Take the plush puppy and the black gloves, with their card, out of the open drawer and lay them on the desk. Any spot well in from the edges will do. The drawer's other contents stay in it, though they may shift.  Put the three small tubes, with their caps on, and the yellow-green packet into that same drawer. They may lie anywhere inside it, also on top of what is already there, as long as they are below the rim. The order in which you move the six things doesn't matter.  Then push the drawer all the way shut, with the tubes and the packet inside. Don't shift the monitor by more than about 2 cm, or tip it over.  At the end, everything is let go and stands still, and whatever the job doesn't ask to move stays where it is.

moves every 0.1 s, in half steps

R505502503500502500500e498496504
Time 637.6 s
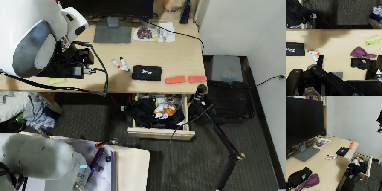C563 R444629342492597521400492501088e415577214

R516506512499508497500e493488514
R536512526500516496500e487474531
R562520541499526493500e478456554
R589532555497536488500e470440579
R616546563494544484500e468426607
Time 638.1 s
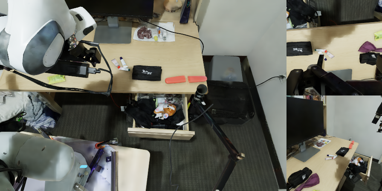C563 R449631347495597523401493510088e413574218

R638558569494552481500e471416633
R655572571492556480500e484412657
R671586570491558482500e500414678
R681602566493560483500e522422696
R689620559494560486500e548434708
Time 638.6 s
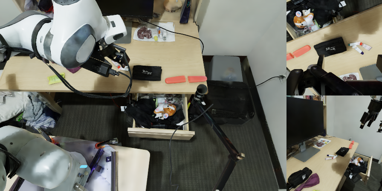C563 R478647359514597520411504546088e411560245

R692640549496558489500e574450712
R689658537499556493500e602470710
R680676523503556495500e628492698
R666690510507554499500e651516683
R648700499512554503500e669538660
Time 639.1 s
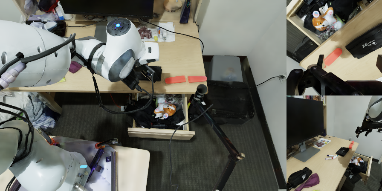C563 R510677361524596515434505575088e428556277

R629704487516552508500e678558636
R611704478519552511500e685578608
R587698476522550513500e687592578
R567688477528548516500e679602552
R546672478530548517500e667608528
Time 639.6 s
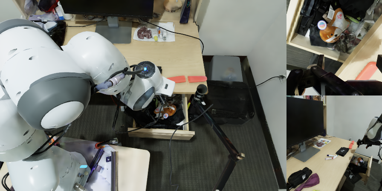C563 R525711354523596518458493591088e456566295

R532654480531546518500e649610508
R521632484531542515500e630606494
R514610489529538514500e610596485
R510586494525532512500e587584482
R506562501522526509500e565566481
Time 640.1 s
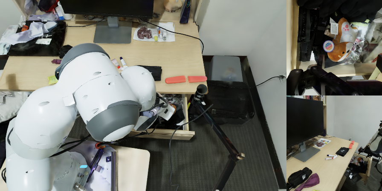C563 R527737348520594529486473595088e480585295

R509538504515520505500e543546485
R509518509510512503500e525526490
R508504511506508501500
R511496510
R510494507
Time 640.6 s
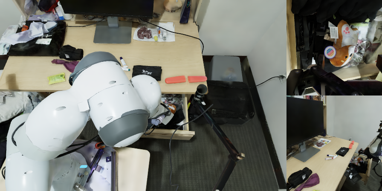C563 R527742348520592533492468594088e484590294

R509494504
R507496504
R505496503
R504498500
hold
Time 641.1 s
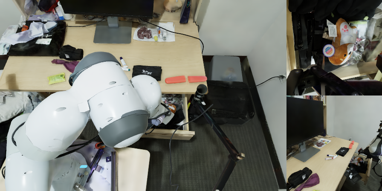C563 R528741349520592533494467594088e484590293

hold
hold
hold
hold
R507514508
R515528514
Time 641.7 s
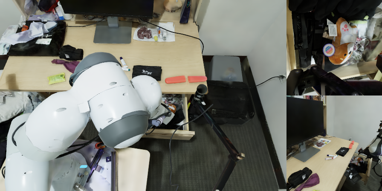C563 R529741349520592533493467594088e485590293

R523546525
R529562532499502502500
R531578537
R533590543
R531596542
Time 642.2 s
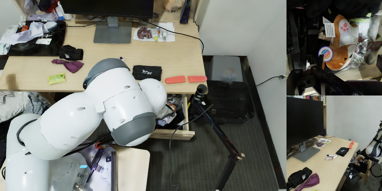C563 R533751354520592534495466594088e490601296

R531598537
R527592531
R524586527
R523572522
R520562519
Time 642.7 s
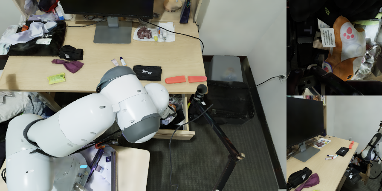C563 R536765359520592535495465594088e494615301

R517548515
R514538511
R511526505
R506518501
R504512497
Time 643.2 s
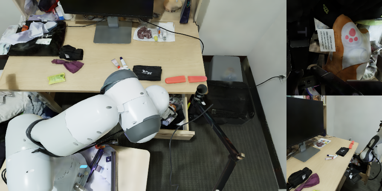C563 R538770361521591535495465594088e494620302

R502508496
R502508496
R499508497
R499506497
hold
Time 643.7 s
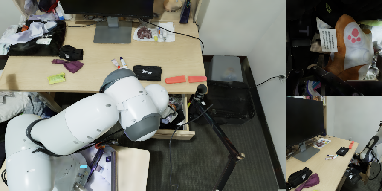C563 R538771361520592534494467594088e494621304

hold
hold
hold
hold
hold
R499496502502502501460
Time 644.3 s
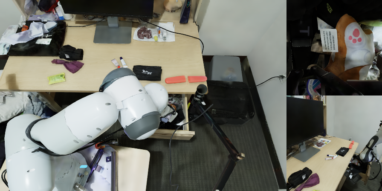C563 R539771361520592533494468594088e494621304

R499496502502502501460
R499496502502500501460
R499496502502500501460
R500496500502500501460
R498498499502500501460
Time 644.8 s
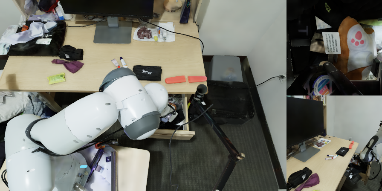C563 R539771361520592533495467594060e494621304

R495482493502500501460
R490466488502500501460
R482436478
R476408468
R467372459
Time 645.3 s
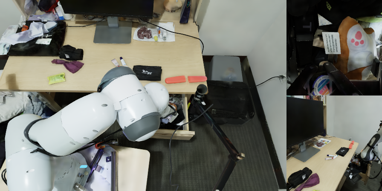C563 R539767359520592533496467594060e494616302

R457346450
R449320453500490500490
R441302456497484501490
R437294465497476501490
R438290472496470500490
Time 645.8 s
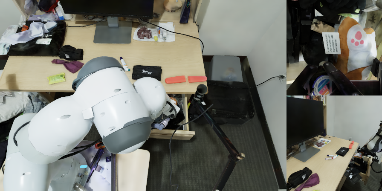C563 R533735356518591537488465593060e485590289

R437302502496466500490
R439320530494464499490
R444368579495464497490
R449410622495462496490
R457452657497460496490
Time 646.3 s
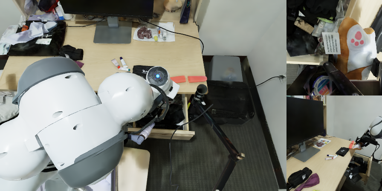C563 R523707367509592537470467589060e472573276

R469476683500460496490
R480490695502460496490
R488500703504462497490
R492508703503462499490
R497512703504462500490
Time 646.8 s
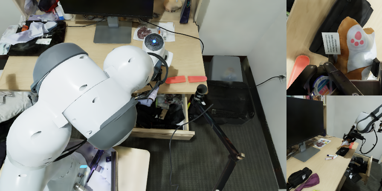C563 R515703401501593537451468581060e476580290

R498520704504462500490
R500526705505462498490
R504552684504464497490
R507576664504466497490
R514594627503472499490
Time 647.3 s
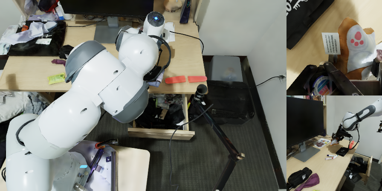C563 R510707431493593537435468569060e482597307

R519602598503476499490
R522590569504480497490
R522572551504484497490
R520546536504490497490
R517524528503492495490
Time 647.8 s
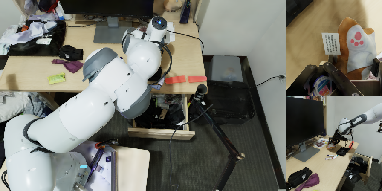C563 R511720440488592537430466563060e485612315

R514510522503494495490
R509504518503494495490
R506504514502494496490
R505506513500494496490
R504508511
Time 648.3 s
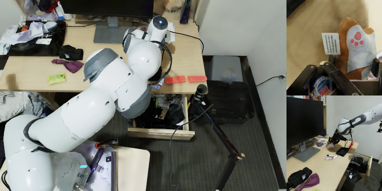C563 R513721441489592537428466561059e485614316

R502508510
R502506505
R504504502
R504500497
R502500496
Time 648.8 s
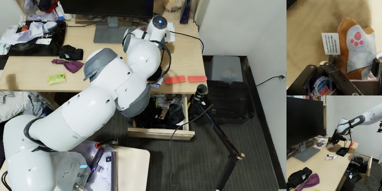C563 R513722443489592537427467560059e485615317

R500500496
hold
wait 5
R499498497500500500529
R499498497500500500529
R499498497500500500529
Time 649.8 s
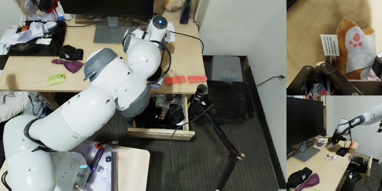C563 R513722443490592537427467560072e485615317

R499498497500502500521
R501478489500502500511
R503460481
R502430468
R500404458
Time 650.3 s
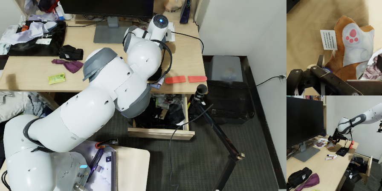C563 R515717441490592538427467560088e485612315

R475392446497492501500
R451390436496484500500
R422414440492466494500
R405440445487450489500
R397466452487440485500
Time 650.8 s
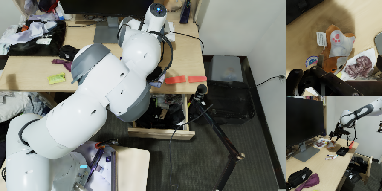C563 R506702434488594533417472548088e483599307

R395480460488436483500
R401492465488434483500
R406500465489432481500
R410508470489432481500
R413514473489432481500
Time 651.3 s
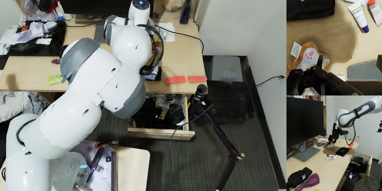C563 R488704428486597519402484511088e480593308

R414518476487430480500
R417520479490430480500
R418524482490430480500
R419526483490432480500
R423528485489434481500
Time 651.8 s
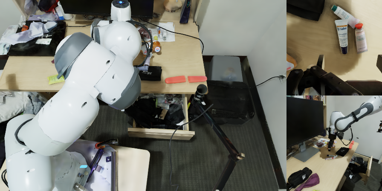C563 R471711423492599506405494469088e477593312

R428530487491434482500
R442526492493444483500
R453522495495452487500
R473512500497470492500
R489502504500482496500
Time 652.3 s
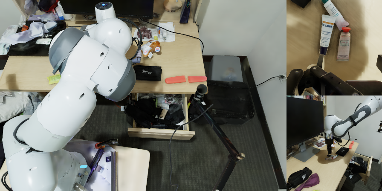C563 R461716420499600499418499443088e473593317

R498496508501490498500
R500494509503494499500
R500492509
R497492510
R497492510
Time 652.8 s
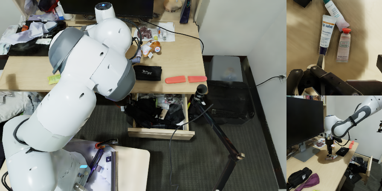C563 R461717420500600499420499441088e473593317

R497492510
R497492510
R497494510
R498496508
R498500504
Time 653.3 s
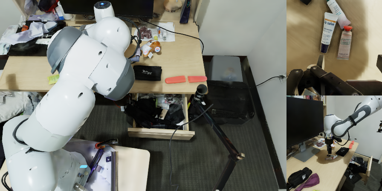C563 R461715421500600500420500440088e472593317

hold
hold
hold
R504518497500508500460
R505532494500514500460
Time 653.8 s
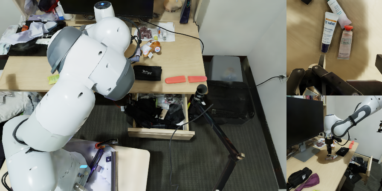C563 R462716421500600500420501440080e472593317

R506548492499518502460
R503558490499518502463
R496558494499514502473
R495556497499510502483
R493546501500508500493
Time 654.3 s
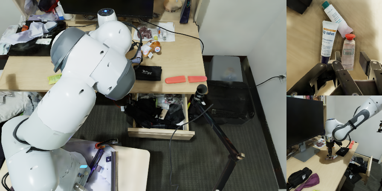C563 R463724419500600499416500446037e473595319

R494538504
R495526506
R496518507
R498514508
R498512508
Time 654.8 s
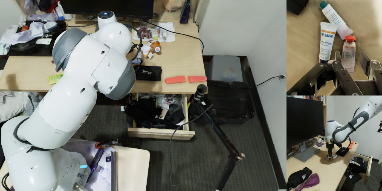C563 R463726419500600500415500447037e473597320

R496512507
R496510505
R496506503
hold
hold
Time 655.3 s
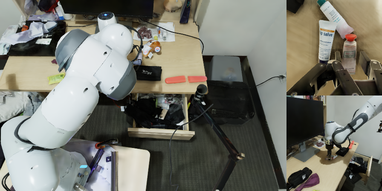C563 R462728420500600500415500448037e473599321

R501496498
R501496498
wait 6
R501496498500498500463
R501496498500498500463
R501496498500498500466
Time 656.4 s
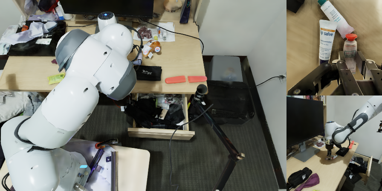C563 R462728420500600500415500448025e473599321

R501496498500498500475
R502480496500498500477
R502464496500498500477
R509438486500500500478
R515418474
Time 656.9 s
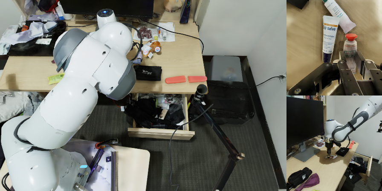C563 R463723422501600502415502448023e473596319

R540422437
R562430405497502501490
R588458369500508500490
R604480346504514500490
R608494337509518500490
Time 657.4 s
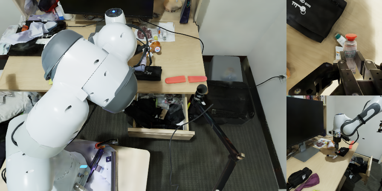C563 R479713406503600503412504453023e474585305

R608500333511520501490
R607498336512520499490
R607496341512520497490
R607496345513520495490
R609496349513520495490
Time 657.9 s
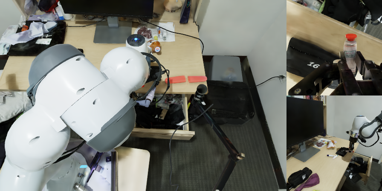C563 R500715380504599510407507465023e475577287

R612516357513520495490
R616534367513520495490
R610576398513520495490
R602608427515518496490
R584646470517520497490
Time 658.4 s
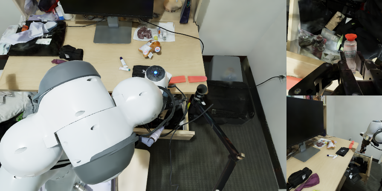C563 R525724352511598516403514480023e479579277

R575674506518522500490
R566690528517522502490
R566694539515520501490
R559684540511514501490
R552670539507508499490
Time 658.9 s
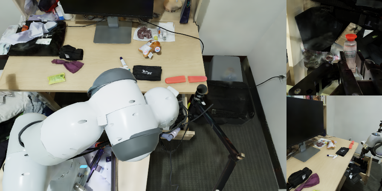C563 R536752352514597522402516492023e492601289

R541646540504504500490
R533626538
R523600531
R517580524
R512556517
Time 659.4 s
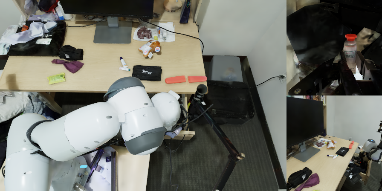C563 R540770357514596522401516493023e497619294

R507538512
R503526508
R500522504
R496520503
R494518504
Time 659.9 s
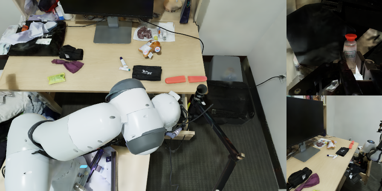C563 R541772358514596523402516493023e498622295

R496514503
R499508502
hold
hold
hold
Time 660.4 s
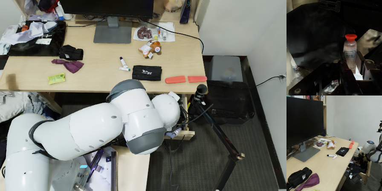C563 R541774358514596524401516494023e498624295

hold
R498500499500500500519
R498498499500500500519
R498498499500500500519
R498498499500500500510
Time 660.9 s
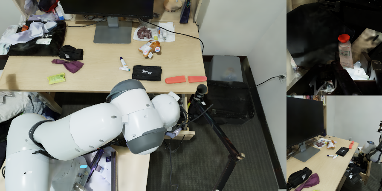C563 R541774358514596524401516494041e498623295

R495476493
R493454488
R486416478
R478384467
R462344459
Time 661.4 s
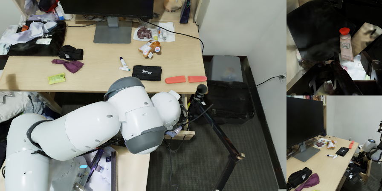C563 R541768358515596525402517494042e497619295

R443318457496498503500
R420304459491492505500
R400300458484486506500
R384306468477482506500
R370316479474478507500
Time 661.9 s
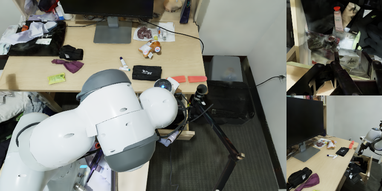C563 R532733360513596526402515491042e488591282

R357350510474478507500
R349380535472476507500
R353428569473476505500
R361458593475476506500
R375482610478478505500
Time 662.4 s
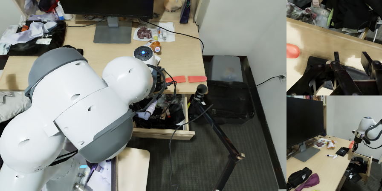C563 R507715376507598517403510477042e474576285

R385494626478482505500
R395498638479484506500
R397504648481484506500
R403506644482486509500
R408510638482486509500
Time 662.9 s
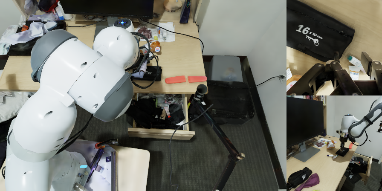C563 R486714402505600508407507465042e472581302

R423512616484488510500
R435512602487490509500
R452510575487492509500
R464508556489494508500
R478504532490496506500
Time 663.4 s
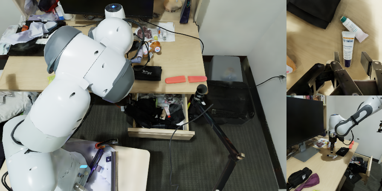C563 R475715420503600503408504460042e472591315

R489502513492496507500
R496500500493498505500
R497498492493498505500
R496496489493496505500
R493494488493496505500
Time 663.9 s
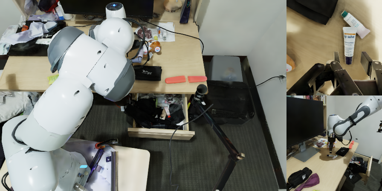C563 R475716422501600502408502461042e472593317

R493494492494496504500
R494494495
R495494497
R496496498
R499496497
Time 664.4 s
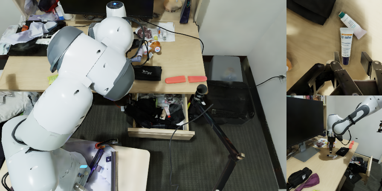C563 R474716421500600500409500459042e472593317

hold
hold
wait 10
R497516501500498500505
R496532503500498500505
R496548505
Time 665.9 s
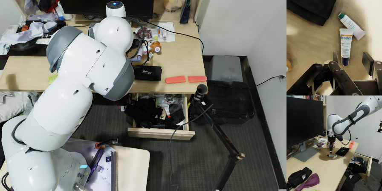C563 R474716420500600499409499459047e472593317

R497562510
R497566514
R498564521
R501554525505498498500
R504544529506498496500
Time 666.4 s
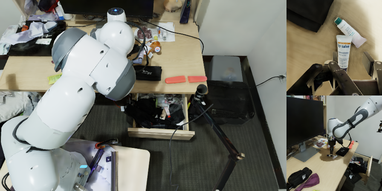C563 R473724418499600497409498458047e473596319

R506534529506500496500
R506526529506500496500
R507522528506500496500
R505520527506500496500
R505520527506500496500
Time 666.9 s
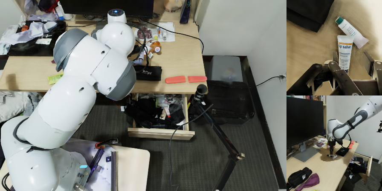C563 R473725419499600497409498458047e473597320

R505520527506500496500
R503518521
R501514516
R500508509
hold
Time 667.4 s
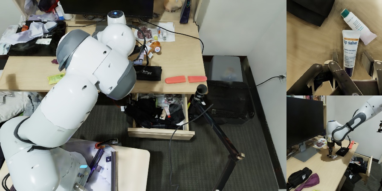C563 R473728422500600500409500458047e473600322

hold
R502496496
R500496496
R500496496
R500496496
R500496496
R500496496
R500496496
R500496496
R500496496500500500460
R500496496500500500460
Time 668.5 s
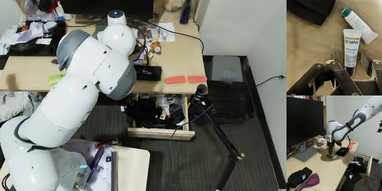C563 R473728423500600500409500458038e473600322

R500496496500500500460
R498496495500500500468
R498482495499500502478
R498466495499500502482
R503440488499500502482
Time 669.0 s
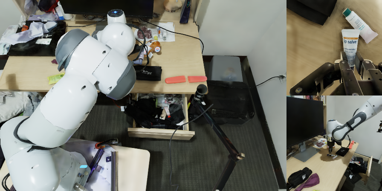C563 R474726423501600501409501458018e473598321

R506422478499500502483
R525420445
R542426414496500503490
R566452379499504502490
R580474354504508502490
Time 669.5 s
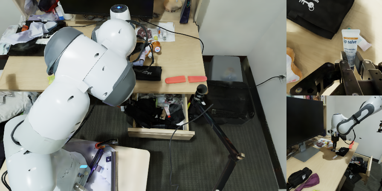C563 R482714413502600502408503461018e473588310

R586490342508510502490
R586496337511512501490
R584496341513512502490
R583492344513512500490
R585490348514512498490
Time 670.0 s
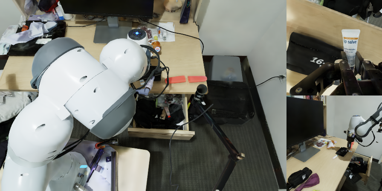C563 R500715386503600507405505471018e475579293

R586492351514512498490
R590512361513512495490
R595534373513512495490
R590576406515512496490
R584610437515510496490
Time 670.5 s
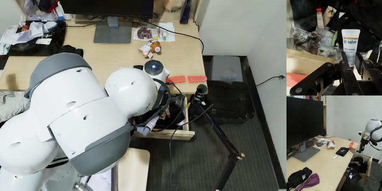C563 R520721355508599515402510484018e476577280

R570646479516510499490
R561674512516512499490
R556686536515512501490
R553690546512510499490
R550678549507506499490
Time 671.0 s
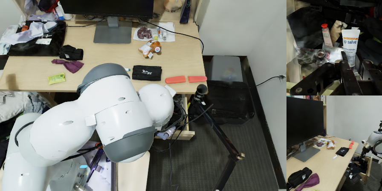C563 R529747351510597522401511494018e489595288

R545664549
R537640547
R532622544
R526598537
R522580533
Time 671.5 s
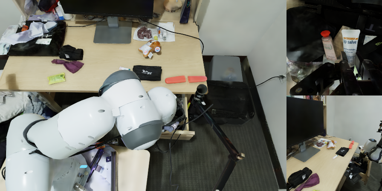C563 R533767355510597523401511495018e495613296

R516558526
R513540520
R508530515
R506524514
R503524512
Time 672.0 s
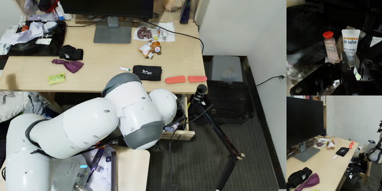C563 R535770357510597523401512495018e496617297

R501524512
R499522511
R500518509
R502510505
R502504501
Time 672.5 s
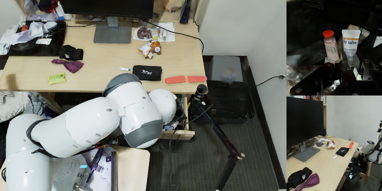C563 R535773359511597523401513494018e496620299

hold
R497502496
R497502496
R497502496
R497502496
R497502496
R497502496
R497502496
R497502496
R497500496500500500524
R497500496500500500524
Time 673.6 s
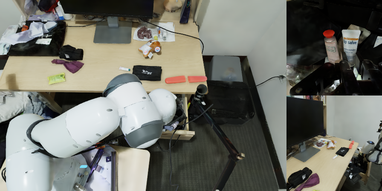C563 R535773358511597524401513494023e496620299

R497500496500500500523
R499494502502500501514
R502466501
R502442496
R495406487
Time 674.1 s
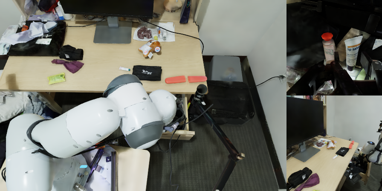C563 R535774358511597524401512494042e496621298

R487374476
R472338466497494501500
R458316459494490499500
R438300459487470498500
R424294460481450497500
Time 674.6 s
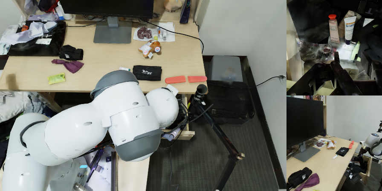C563 R532747358510596527402513489042e492600287

R404300478477438498500
R393312488475432497500
R373352523473430496500
R362388555473428496500
R360436587473428496500
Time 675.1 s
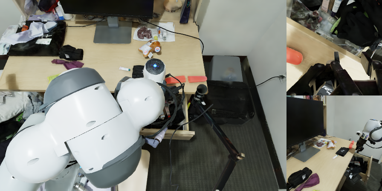C563 R514718367504598520414513451042e480580276

R367466609475428497500
R376486622477428498500
R388494634478430496500
R399498638480434499500
R407500637482436500500
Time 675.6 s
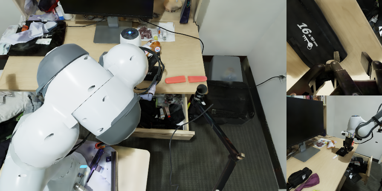C563 R492715388502600509439508421042e477580290

R422502620486444502500
R436504604488450503500
R454504580489460504500
R468504562490468502500
R484502537493478501500
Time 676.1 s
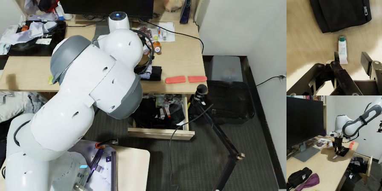C563 R478716407500600502464502407042e478589305

R497500521495484502500
R504498506496488500500
R506496501496490500500
R505494498496492500500
R503492499496492500500
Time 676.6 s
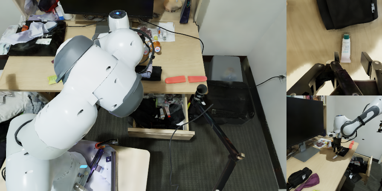C563 R478716409500600501467501405042e478591306

R502492501497494501500
R497494501
R493496501
R493496501
R494498499
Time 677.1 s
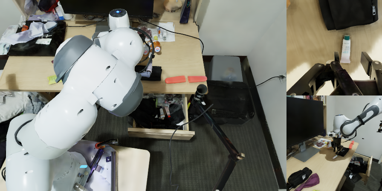C563 R478716409500600500470500405042e478591307

hold
hold
hold
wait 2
R500516500
R500530500
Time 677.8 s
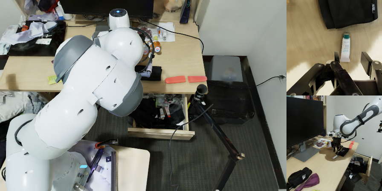C563 R478715409500600500470500405042e478591307

R500546500
R503558504501502498500
R503558508
R505552513
R505542513504502495500
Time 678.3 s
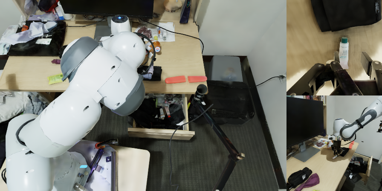C563 R477724407498600498470497405042e480595309

R506532514504502495500
R506522514507504495500
R506514514507504495500
R507510512507504495500
R505508512505504494500
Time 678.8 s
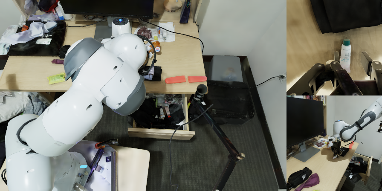C563 R477727408498600498470497405042e480597310

R505506512505504494500
R505506512504504495500
R503506508
R503504504
R503504504
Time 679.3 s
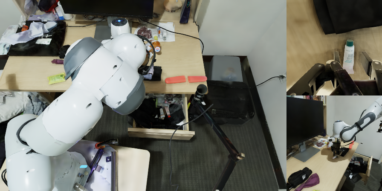C563 R477727409500600500468500405042e480597311

R502502501
hold
hold
hold
R500498500500498500460
R500498500500498500460
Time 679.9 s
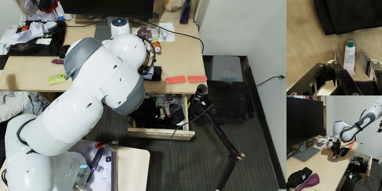C563 R478728409500600500468500405033e480597311

R498498499500498500462
R498498499500498500472
R498482499500498500482
R498466499500498500489
R504440491500500500489
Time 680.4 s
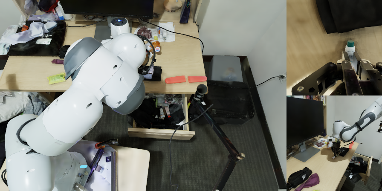C563 R477726410500600501468501405012e480596310

R512418479500500500489
R537412442498504499490
R555416406496506500490
R575442365499524502490
R587466340503540504490
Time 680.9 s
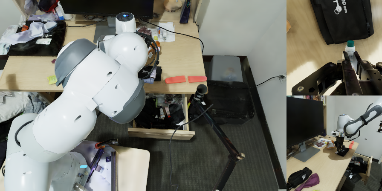C563 R487715403500600504461504408012e480589300

R591484326507552504490
R591492322511560505490
R589494323512564503490
R589494327512568503490
R589510336510568503490
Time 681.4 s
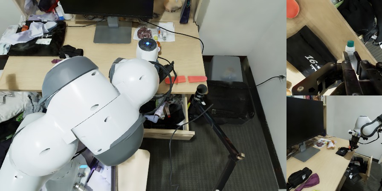C563 R507715378500599512433509426012e480581282

R591526346510568503490
R587564376510568503490
R583594403512570503490
R572626444514568503490
R561650481515566505490
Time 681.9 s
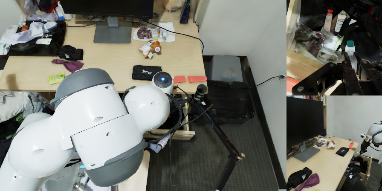C563 R526727354506598519408513462012e482582275

R554662508515560505490
R554668522513554506490
R549656528507536504490
R543644530504520502490
R535620528503510499490
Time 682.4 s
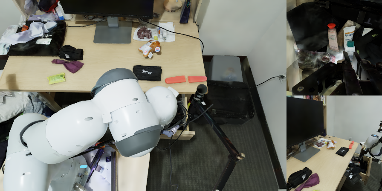C563 R534756355510597523401512491012e493604291

R530602526503506499490
R522578519
R517560515
R514538509
R509520504
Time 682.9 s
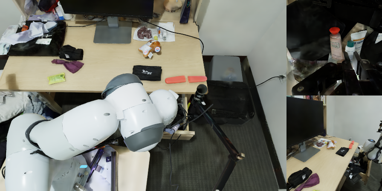C563 R537769358510597524401513492012e496617296

R506510501
R504504497
R502504496
R500504496
R499504497
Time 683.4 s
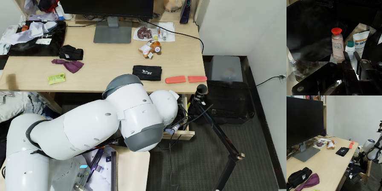C563 R538769358511596524401513493012e496618296

hold
hold
hold
hold
hold
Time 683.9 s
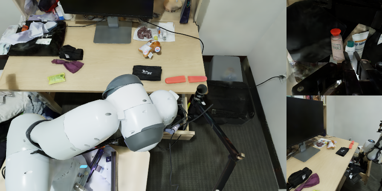C563 R538770358511597524401512494012e496618296

R500500500500500500529
R500500500500500500529
R500498500500500500528
R500498500500500500518
R498478495500500500509
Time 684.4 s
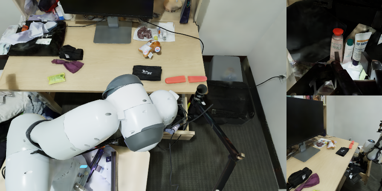C563 R538770358511596524401513494041e496617296

R495458488
R490424480
R482394469
R454364458
R425348448
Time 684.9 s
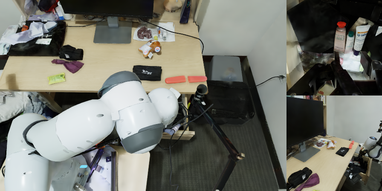C563 R538758358512596526401514494041e494609293

R391364449496482503500
R367386453497464501500
R355418460501446498500
R353444464504436497500
R357460468504430495500
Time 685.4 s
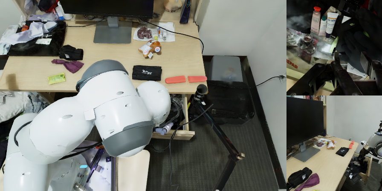C563 R517744354506595530406516470041e487592289

R365468472505426494500
R373470473506426492500
R375470477504424491500
R384470481505428489500
R393468486505432489500
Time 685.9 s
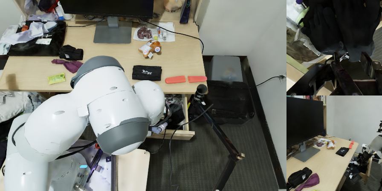C563 R494742351494593535429520433041e485589290

R413470487503444490500
R430472488503454490500
R459474489502470492500
R479478488501482494500e481474493
R492480489501490494500
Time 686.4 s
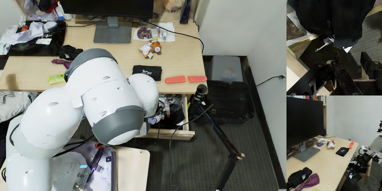C563 R483740351488593535445523420041e482587294

R496482489500492496500
R498482490500494496500e489480486
R498482490500496496500
R500484491
R499488493
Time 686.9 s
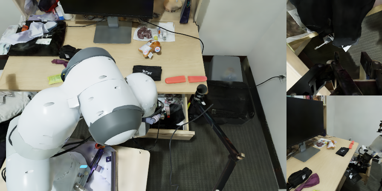C563 R483738350489593535448524418041e481586294

R501494494
hold
hold
R502504501
R501504503
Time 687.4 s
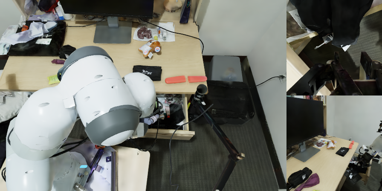C563 R483737350490593535448525418041e480585293

R501504503
R501504503
R501504503
R501504503
R501504503
R501504503
R499518506500500500540
R497534510500502500540
R490552515500502500538
R481562520501502503529
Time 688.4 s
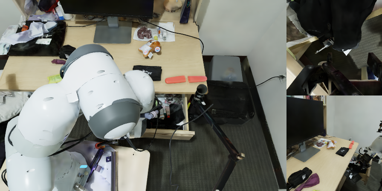C563 R484741350491594534446524419068e480587298

R478570523501502503519e508562575
R483574525502502501510
R492574525
R496572527
R498566526e518568540
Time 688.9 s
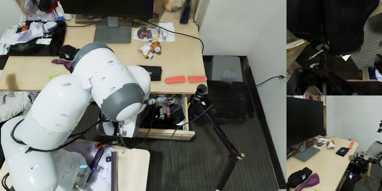C563 R480752353490594533444523420083e481596309

R501560525e519562529
R500550522
R498542523
R498534521
R498528521
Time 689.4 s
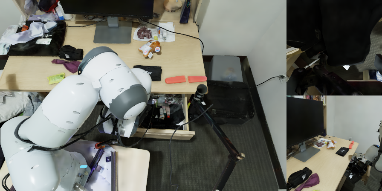C563 R480761356490594533444522420083e483604312

R500520518e508524506
R499512515e508518502
R500508513
R502506510
R502504505
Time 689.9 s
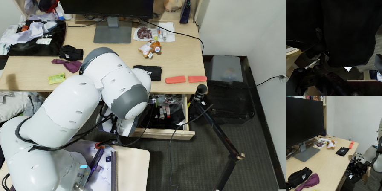C563 R480762357491594534445523420083e484606313

R502504505
R502504505
R502504505
R503502504
hold
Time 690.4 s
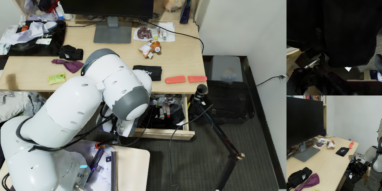C563 R480763358490593535445524420083e485607313

hold
hold
hold
R502498501500500500460
R500498500500500500460
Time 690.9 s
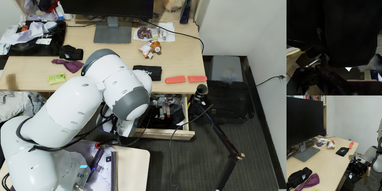C563 R480763358491593535445524420074e485607313

R500498500500500500460
R499498497500500500460
R495498496500500500460
R496498498500500500460e506496487
R494482495493498501460e498472481
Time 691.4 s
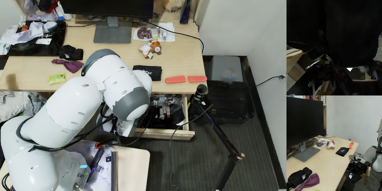C563 R480763358491593535445525420045e485607313

R490466493486496502460
R486440487476494504460
R483414480467492504460
R478390467458492504490
R476372453454492504490
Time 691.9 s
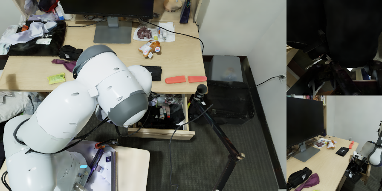C563 R478755359486597522448511416045e483596305

R471384423457494501490
R468402397462496501490
R464416382466498501490
R462422381468498502490
R479402410476498504490
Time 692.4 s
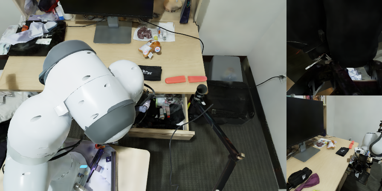C563 R472740346481598502450493414045e475578291

R498384435480496504490
R519360460485496504490
R532348471488494503490
R536344480489494504490e350410456
R527382476488494501490e374434481
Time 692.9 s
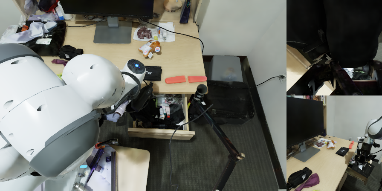C563 R475715346474597500451487414045e459564276

R528394480487494500490
R520416485488494501490
R515398520488496505490
R508380553489496508490
R486388602511506514490e510502471
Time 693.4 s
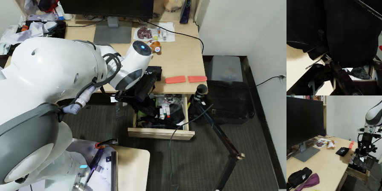C563 R477696350470595498455484412045e447559273

R467404640531518519490e544516455
R442438659546530525490
R425464668556536532490
R415482674560538532490
R408496675561536534490
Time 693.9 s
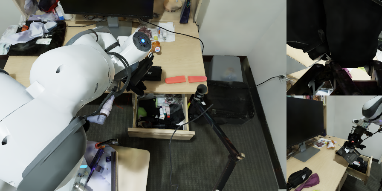C563 R468685380462587533441505419045e458564269

R403502675561534534490e679624498
R402502674562532537490e696664518
R406510665552526534490
R410520657542522532490
R426540633526512524490
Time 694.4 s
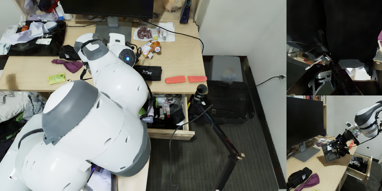C563 R455686406461566564427520435045e483583273

R444556620514506516490
R462566595506502510490
R477568578
R485558557
R490548544
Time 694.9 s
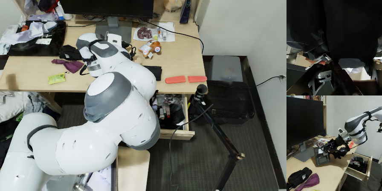C563 R447696422458559569423518438045e493601288

R494532530
R495522520
R496514513
R495512511
R494510508
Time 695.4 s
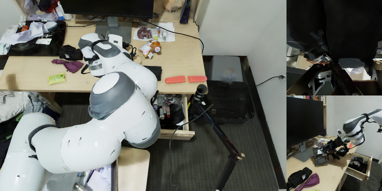C563 R447698424458558570423518439045e494605291

R492510507
R492510507
R495508506
R498504504
hold
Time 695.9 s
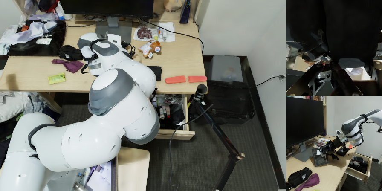C563 R446700426458559569424518438045e493605293

R504498497
R504498495
R503498495
R500498496
R500498496
R500498496
R500498496
R500498496
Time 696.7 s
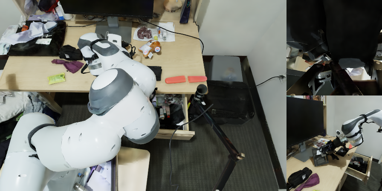C563 R446700426458559569424519438045e493605293

R500498496
R498498495
R498500495
R497500496
R497500496500500500540
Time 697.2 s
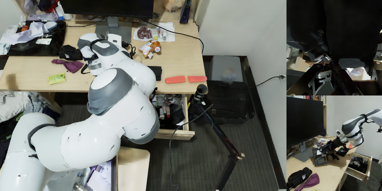C563 R447700425458559569424519438045e493605293

R499498497500500500540
R499498497500500500540
R500498500500500500535
R509484486500500500526
R516472472502500501517
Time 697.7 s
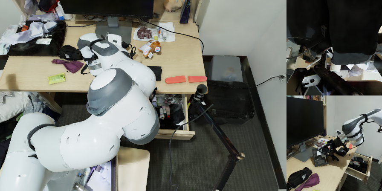C563 R447700425459560569424519438081e493604293

R522454446502500501507
R523442425
R485448408494488495500
R444458401489480486500
R403478412482466473500
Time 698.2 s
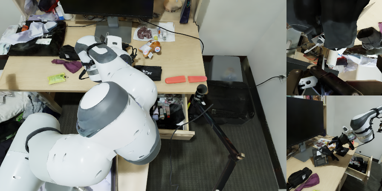C563 R446690412457560567427520435088e490594280

R379496425476456462500
R372510440474450452500
R378518449473450447500
R382526460472450444500
R385530466474450443500
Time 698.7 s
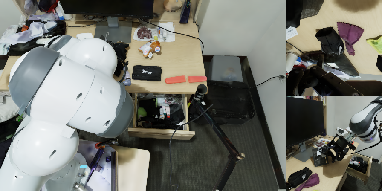C563 R420693400455578543456523413088e470574288

R390534475477448442500e310412583
R391536482479448443500e311436577
R401538494481450448500
R430520511488464461500
R431516518490466466500
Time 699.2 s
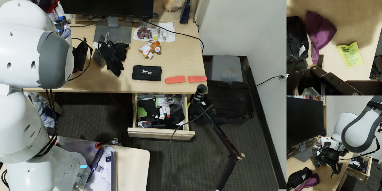C563 R401702393471593521489518402088e442564302

R451508518492474476500
R431524513488468474500
R410538507484460470500
R398548504482458469500
R392552503480460472500
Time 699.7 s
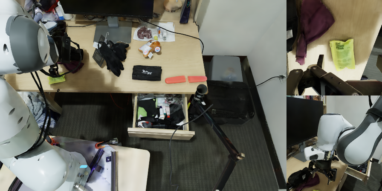C563 R390706393490599510513511401088e429564308

R406552505481468480500
R426552506483474485500
R451546509486482493500
R467538508489488499500
R477532506490494502500
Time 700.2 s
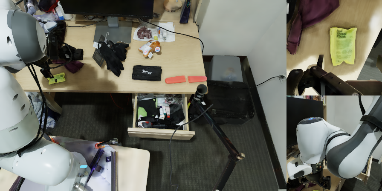C563 R380709392501600503527503404088e424568315

R480528504492496503500
R479526501492496503500
R476524499494494504500
R478522500494494504500
R485518499494496504500
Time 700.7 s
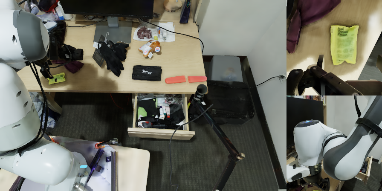C563 R378711393501600501528501404088e424570318

R493512501
R499504502
hold
R503494499
R502494496
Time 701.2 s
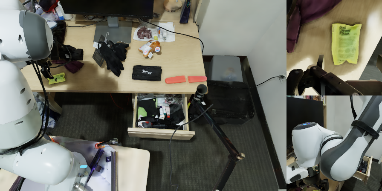C563 R377714393500600499529500404088e425571320

R502494496
R502494496
R502494496
R502494496
R502494496
R502496496
R502496496
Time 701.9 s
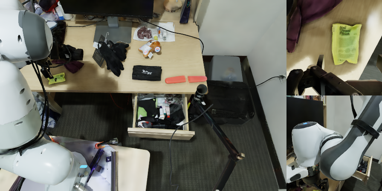C563 R377713394500600499529500404088e425571320

R501498494
R501500494
R501500494
R500500496
hold
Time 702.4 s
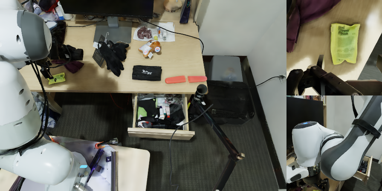C563 R377713393500600499529499404088e424571320

hold
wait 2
R503520504502498501492
R503538504502498501492
R504558506502496501495
R501574512
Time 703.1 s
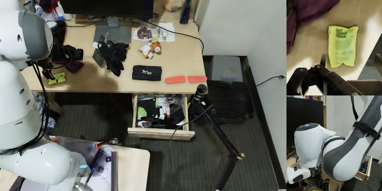C563 R379714392501600499530499405080e425571320

R494580513
R489578513
R486566515
R484554519
R485538522
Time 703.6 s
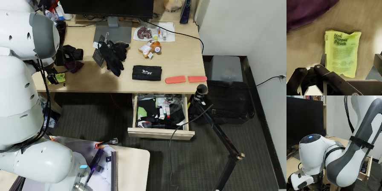C563 R380725391500600498532498405081e425576326

R485528522
R488522521
R489520519
R489520517
R489520517
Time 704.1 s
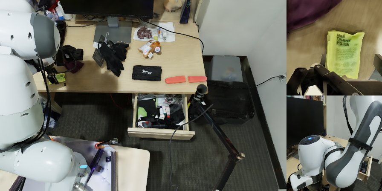C563 R379726392500600499532499405081e425578327

R489518513
R491514509
R496508507
R500502504
hold
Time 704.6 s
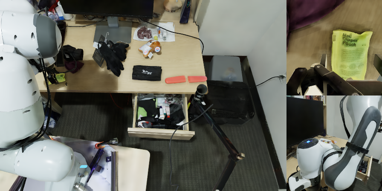C563 R378728394500600500531500405081e425580330

R503496499
R502496496
R502496496
R502496496
R502496496
R502496496
R502496496
R502496496
R502496496500500500460
R502496496500500500460
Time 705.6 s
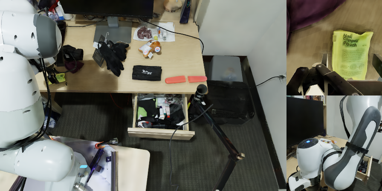C563 R378728394500600500531500405072e425580330

R502496496500500500460
R502496496500500500460
R502496496500500500460
R502496496500500500460
R500480496500500500460
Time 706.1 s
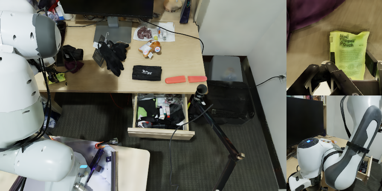C563 R378728394500600500531500405054e425579329

R499464493500500500460
R511440487
R524420483
R566422474496504498490
R604428469496506498490
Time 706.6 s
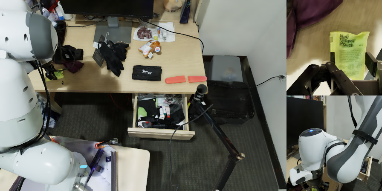C563 R381718393499600502529502404054e427573322

R648454465498524499490
R674476463499540502490
R684490465502552505490
R683496467505556509490
R683498471507558508490
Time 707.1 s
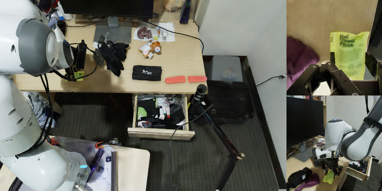C563 R414714387498600502500502400054e434565309

R681498475507560508490
R680496477507560508490
R679496480507560508490
R680496479507560508490
R680500474507560508490
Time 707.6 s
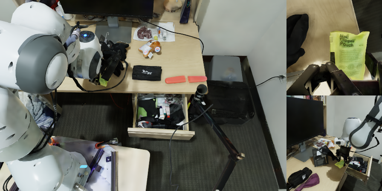C563 R449714381496600508459505409054e441564302

R676502463507560508490
R673506455507560508490
R665510440507560508490
R659514429507560508490
R651522414506560510490
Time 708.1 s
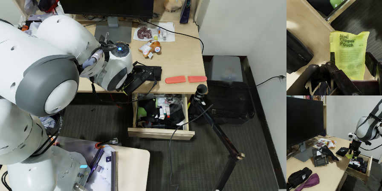C563 R483714369497599513425507434054e450564296

R645528404506558510490e571518459
R632564413508558511490e597540474
R622596424508560511490
R588644461510564512490
R563680495510566512490
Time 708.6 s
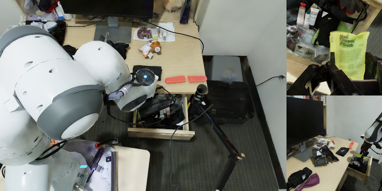C563 R506725350501599517406506467054e463571292

R542700527510558512490
R530710544507552512490
R526698553505534509490
R525684554502522505490
R522656551501512503490
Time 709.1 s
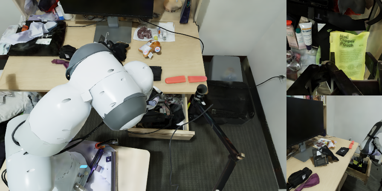C563 R509754354500598521400502491054e483594303

R519634547499506502490
R517606537
R516584530
R515560520
R512544512
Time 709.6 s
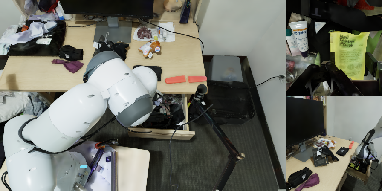C563 R511768360500598521400502492054e487608309

R508534506
R506528501
R502524501
R500518500
R500510500
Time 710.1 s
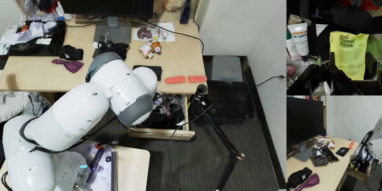C563 R512771360500598520400502494054e487611311

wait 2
R499496497
R499496497
R498496499
R498496499
R498496499
R498496499
R498496499
R498496499
R498496499500500500521
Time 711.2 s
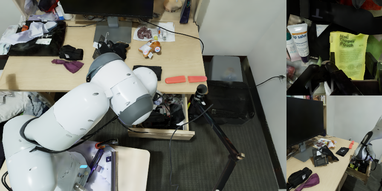C563 R512772361501598520400502494054e487612311

R496494498500500500521
R497494496500500500521
R497494496500500500514
R496474494
R495456488
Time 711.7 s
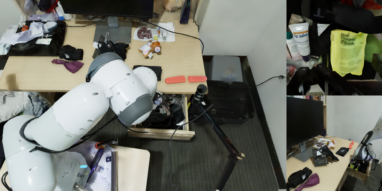C563 R512771361501598521400502494076e487610311

R494424479
R494400471
R505384440
R514378411
R532402371494498504500
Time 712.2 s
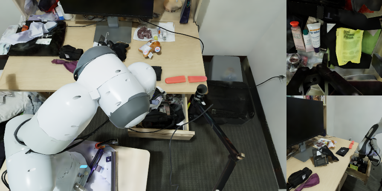C563 R516755354502598520400503495076e484597304

R545428344489496504500
R553452332485494504500
R557468332485494504500
R561482338486494502500e504474424
R565492345486494502500
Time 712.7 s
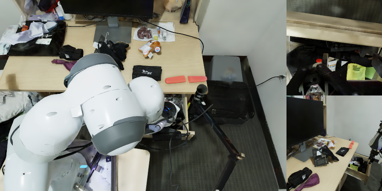C563 R528747323501599512400502494076e484587289

R555532378488492501500
R549570413491490500500
R537596460493490501500
R528616493495490502500
R524610510496492500500
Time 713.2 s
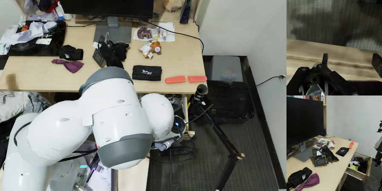C563 R534756308499600506400500492076e489593284

R522598513496492498500
R523568511498494495500e532566511
R522544506500494496500
R519526503
R515518501
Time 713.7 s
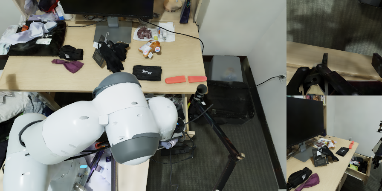C563 R535765309499600504401499488076e493601287

R513514502
R510516503
R508516502
R506514501
R504508502
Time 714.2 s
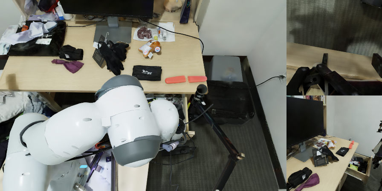C563 R537766309500600505401500488076e494603286

hold
hold
R498496504
R498496504
R496496503
R497496501
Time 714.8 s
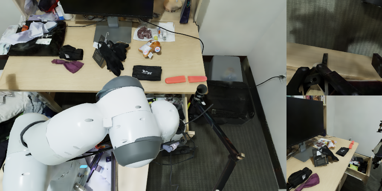C563 R537767310500600505401501488076e494604286

R497496501
R498496499
R498496499
R498496499
R497496510502502501460
R499498520504502500460
R499498529506502501460
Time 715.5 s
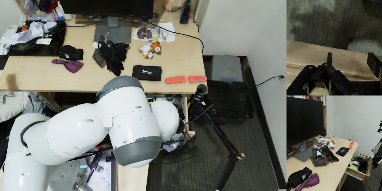C563 R537767312500600506401501488057e494604285

R501500530506502501460
R503502530508504502460
R505504536509502500460
R504506551513502502468
R503510566514502503478
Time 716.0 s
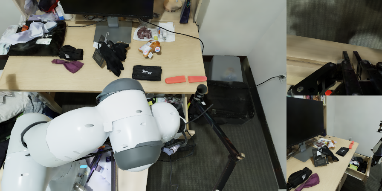C563 R537766316500599511400501490008e495604283

R503514584517504502488
R502518597519504503500
R503522613523506502500
R503526626528506502500
R506528639531508504500
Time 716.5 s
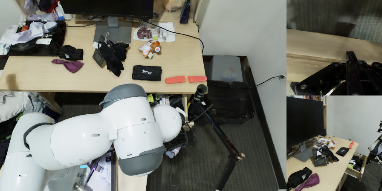C563 R538765332500597522400501492000e497608281

R507532646534510503500
R508536648539510506500
R509538651544510506500
R509540649547510508500
R511542646548508506500
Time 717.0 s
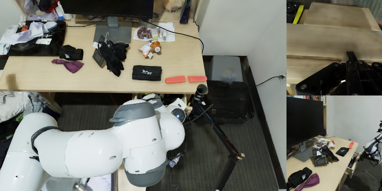C563 R539765357498589545400499498000e501621275

R511544637547506505500
R510546630545506504500e505672458
R510546616541506502500e497666470
R509548605537506502500
R509548587530506501500
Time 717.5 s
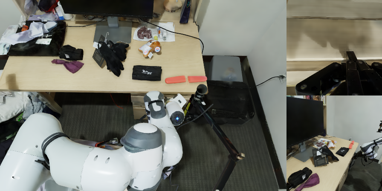C563 R540766377497576565400496501000e502641267

R507548572526504502500
R503546557520502501500
R498544546515500501500
R494538530509498500500
R492528521504496500500
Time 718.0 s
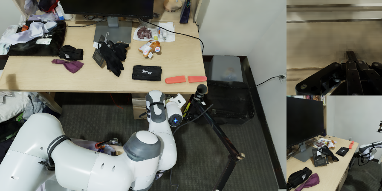C563 R542770386500568574400495505000e500656266

R500500500500500500500
R500500500
R496502498
R492506498
R487510498
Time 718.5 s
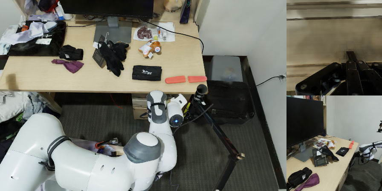C563 R544768386501567574400495506000e500656265

R485512499
R485512499
R481512480495496502540
R477512460493496501540
R476508430488494501540
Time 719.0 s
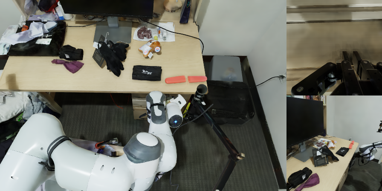C563 R542770384500568574400494506018e500655264

R477500406486494502540
R478492396484492501540
R476488395484492501540
R474488412487492500540
R473488427488492501537
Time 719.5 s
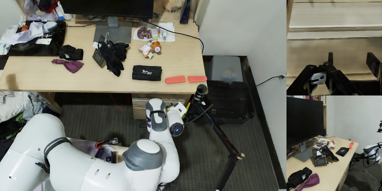C563 R541770369499573569400495504065e501648257

R476490453492492503528
R480492472495494502519
R485496486495494502509
R486498491497494501500
R488498492
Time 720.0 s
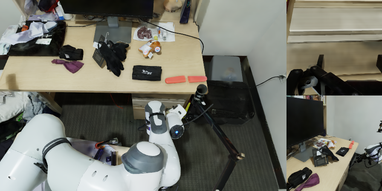C563 R539769365498574567400495503088e501645255

R490500493
R492498494
R495498496
R497498496
hold
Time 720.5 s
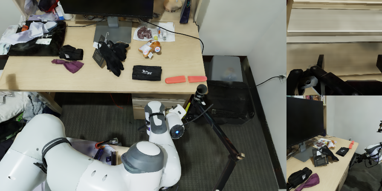C563 R538769364496575567400494501088e501644255

hold
hold
hold
hold
hold
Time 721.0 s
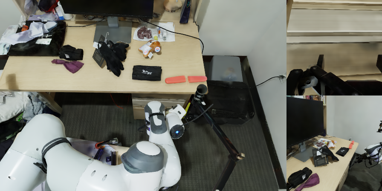C563 R538769364496575566400494501088e501643255

hold
hold
hold
hold
hold
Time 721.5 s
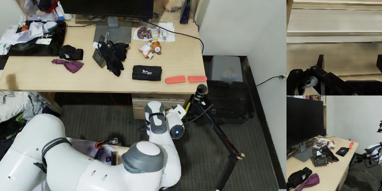C563 R538769364496575566400494501088e501643254

hold
hold
hold
hold
hold
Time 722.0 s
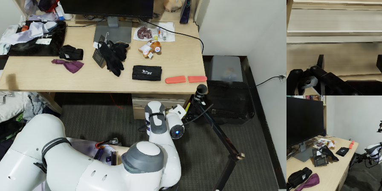C563 R538769364496575566400494501088e501643254

done
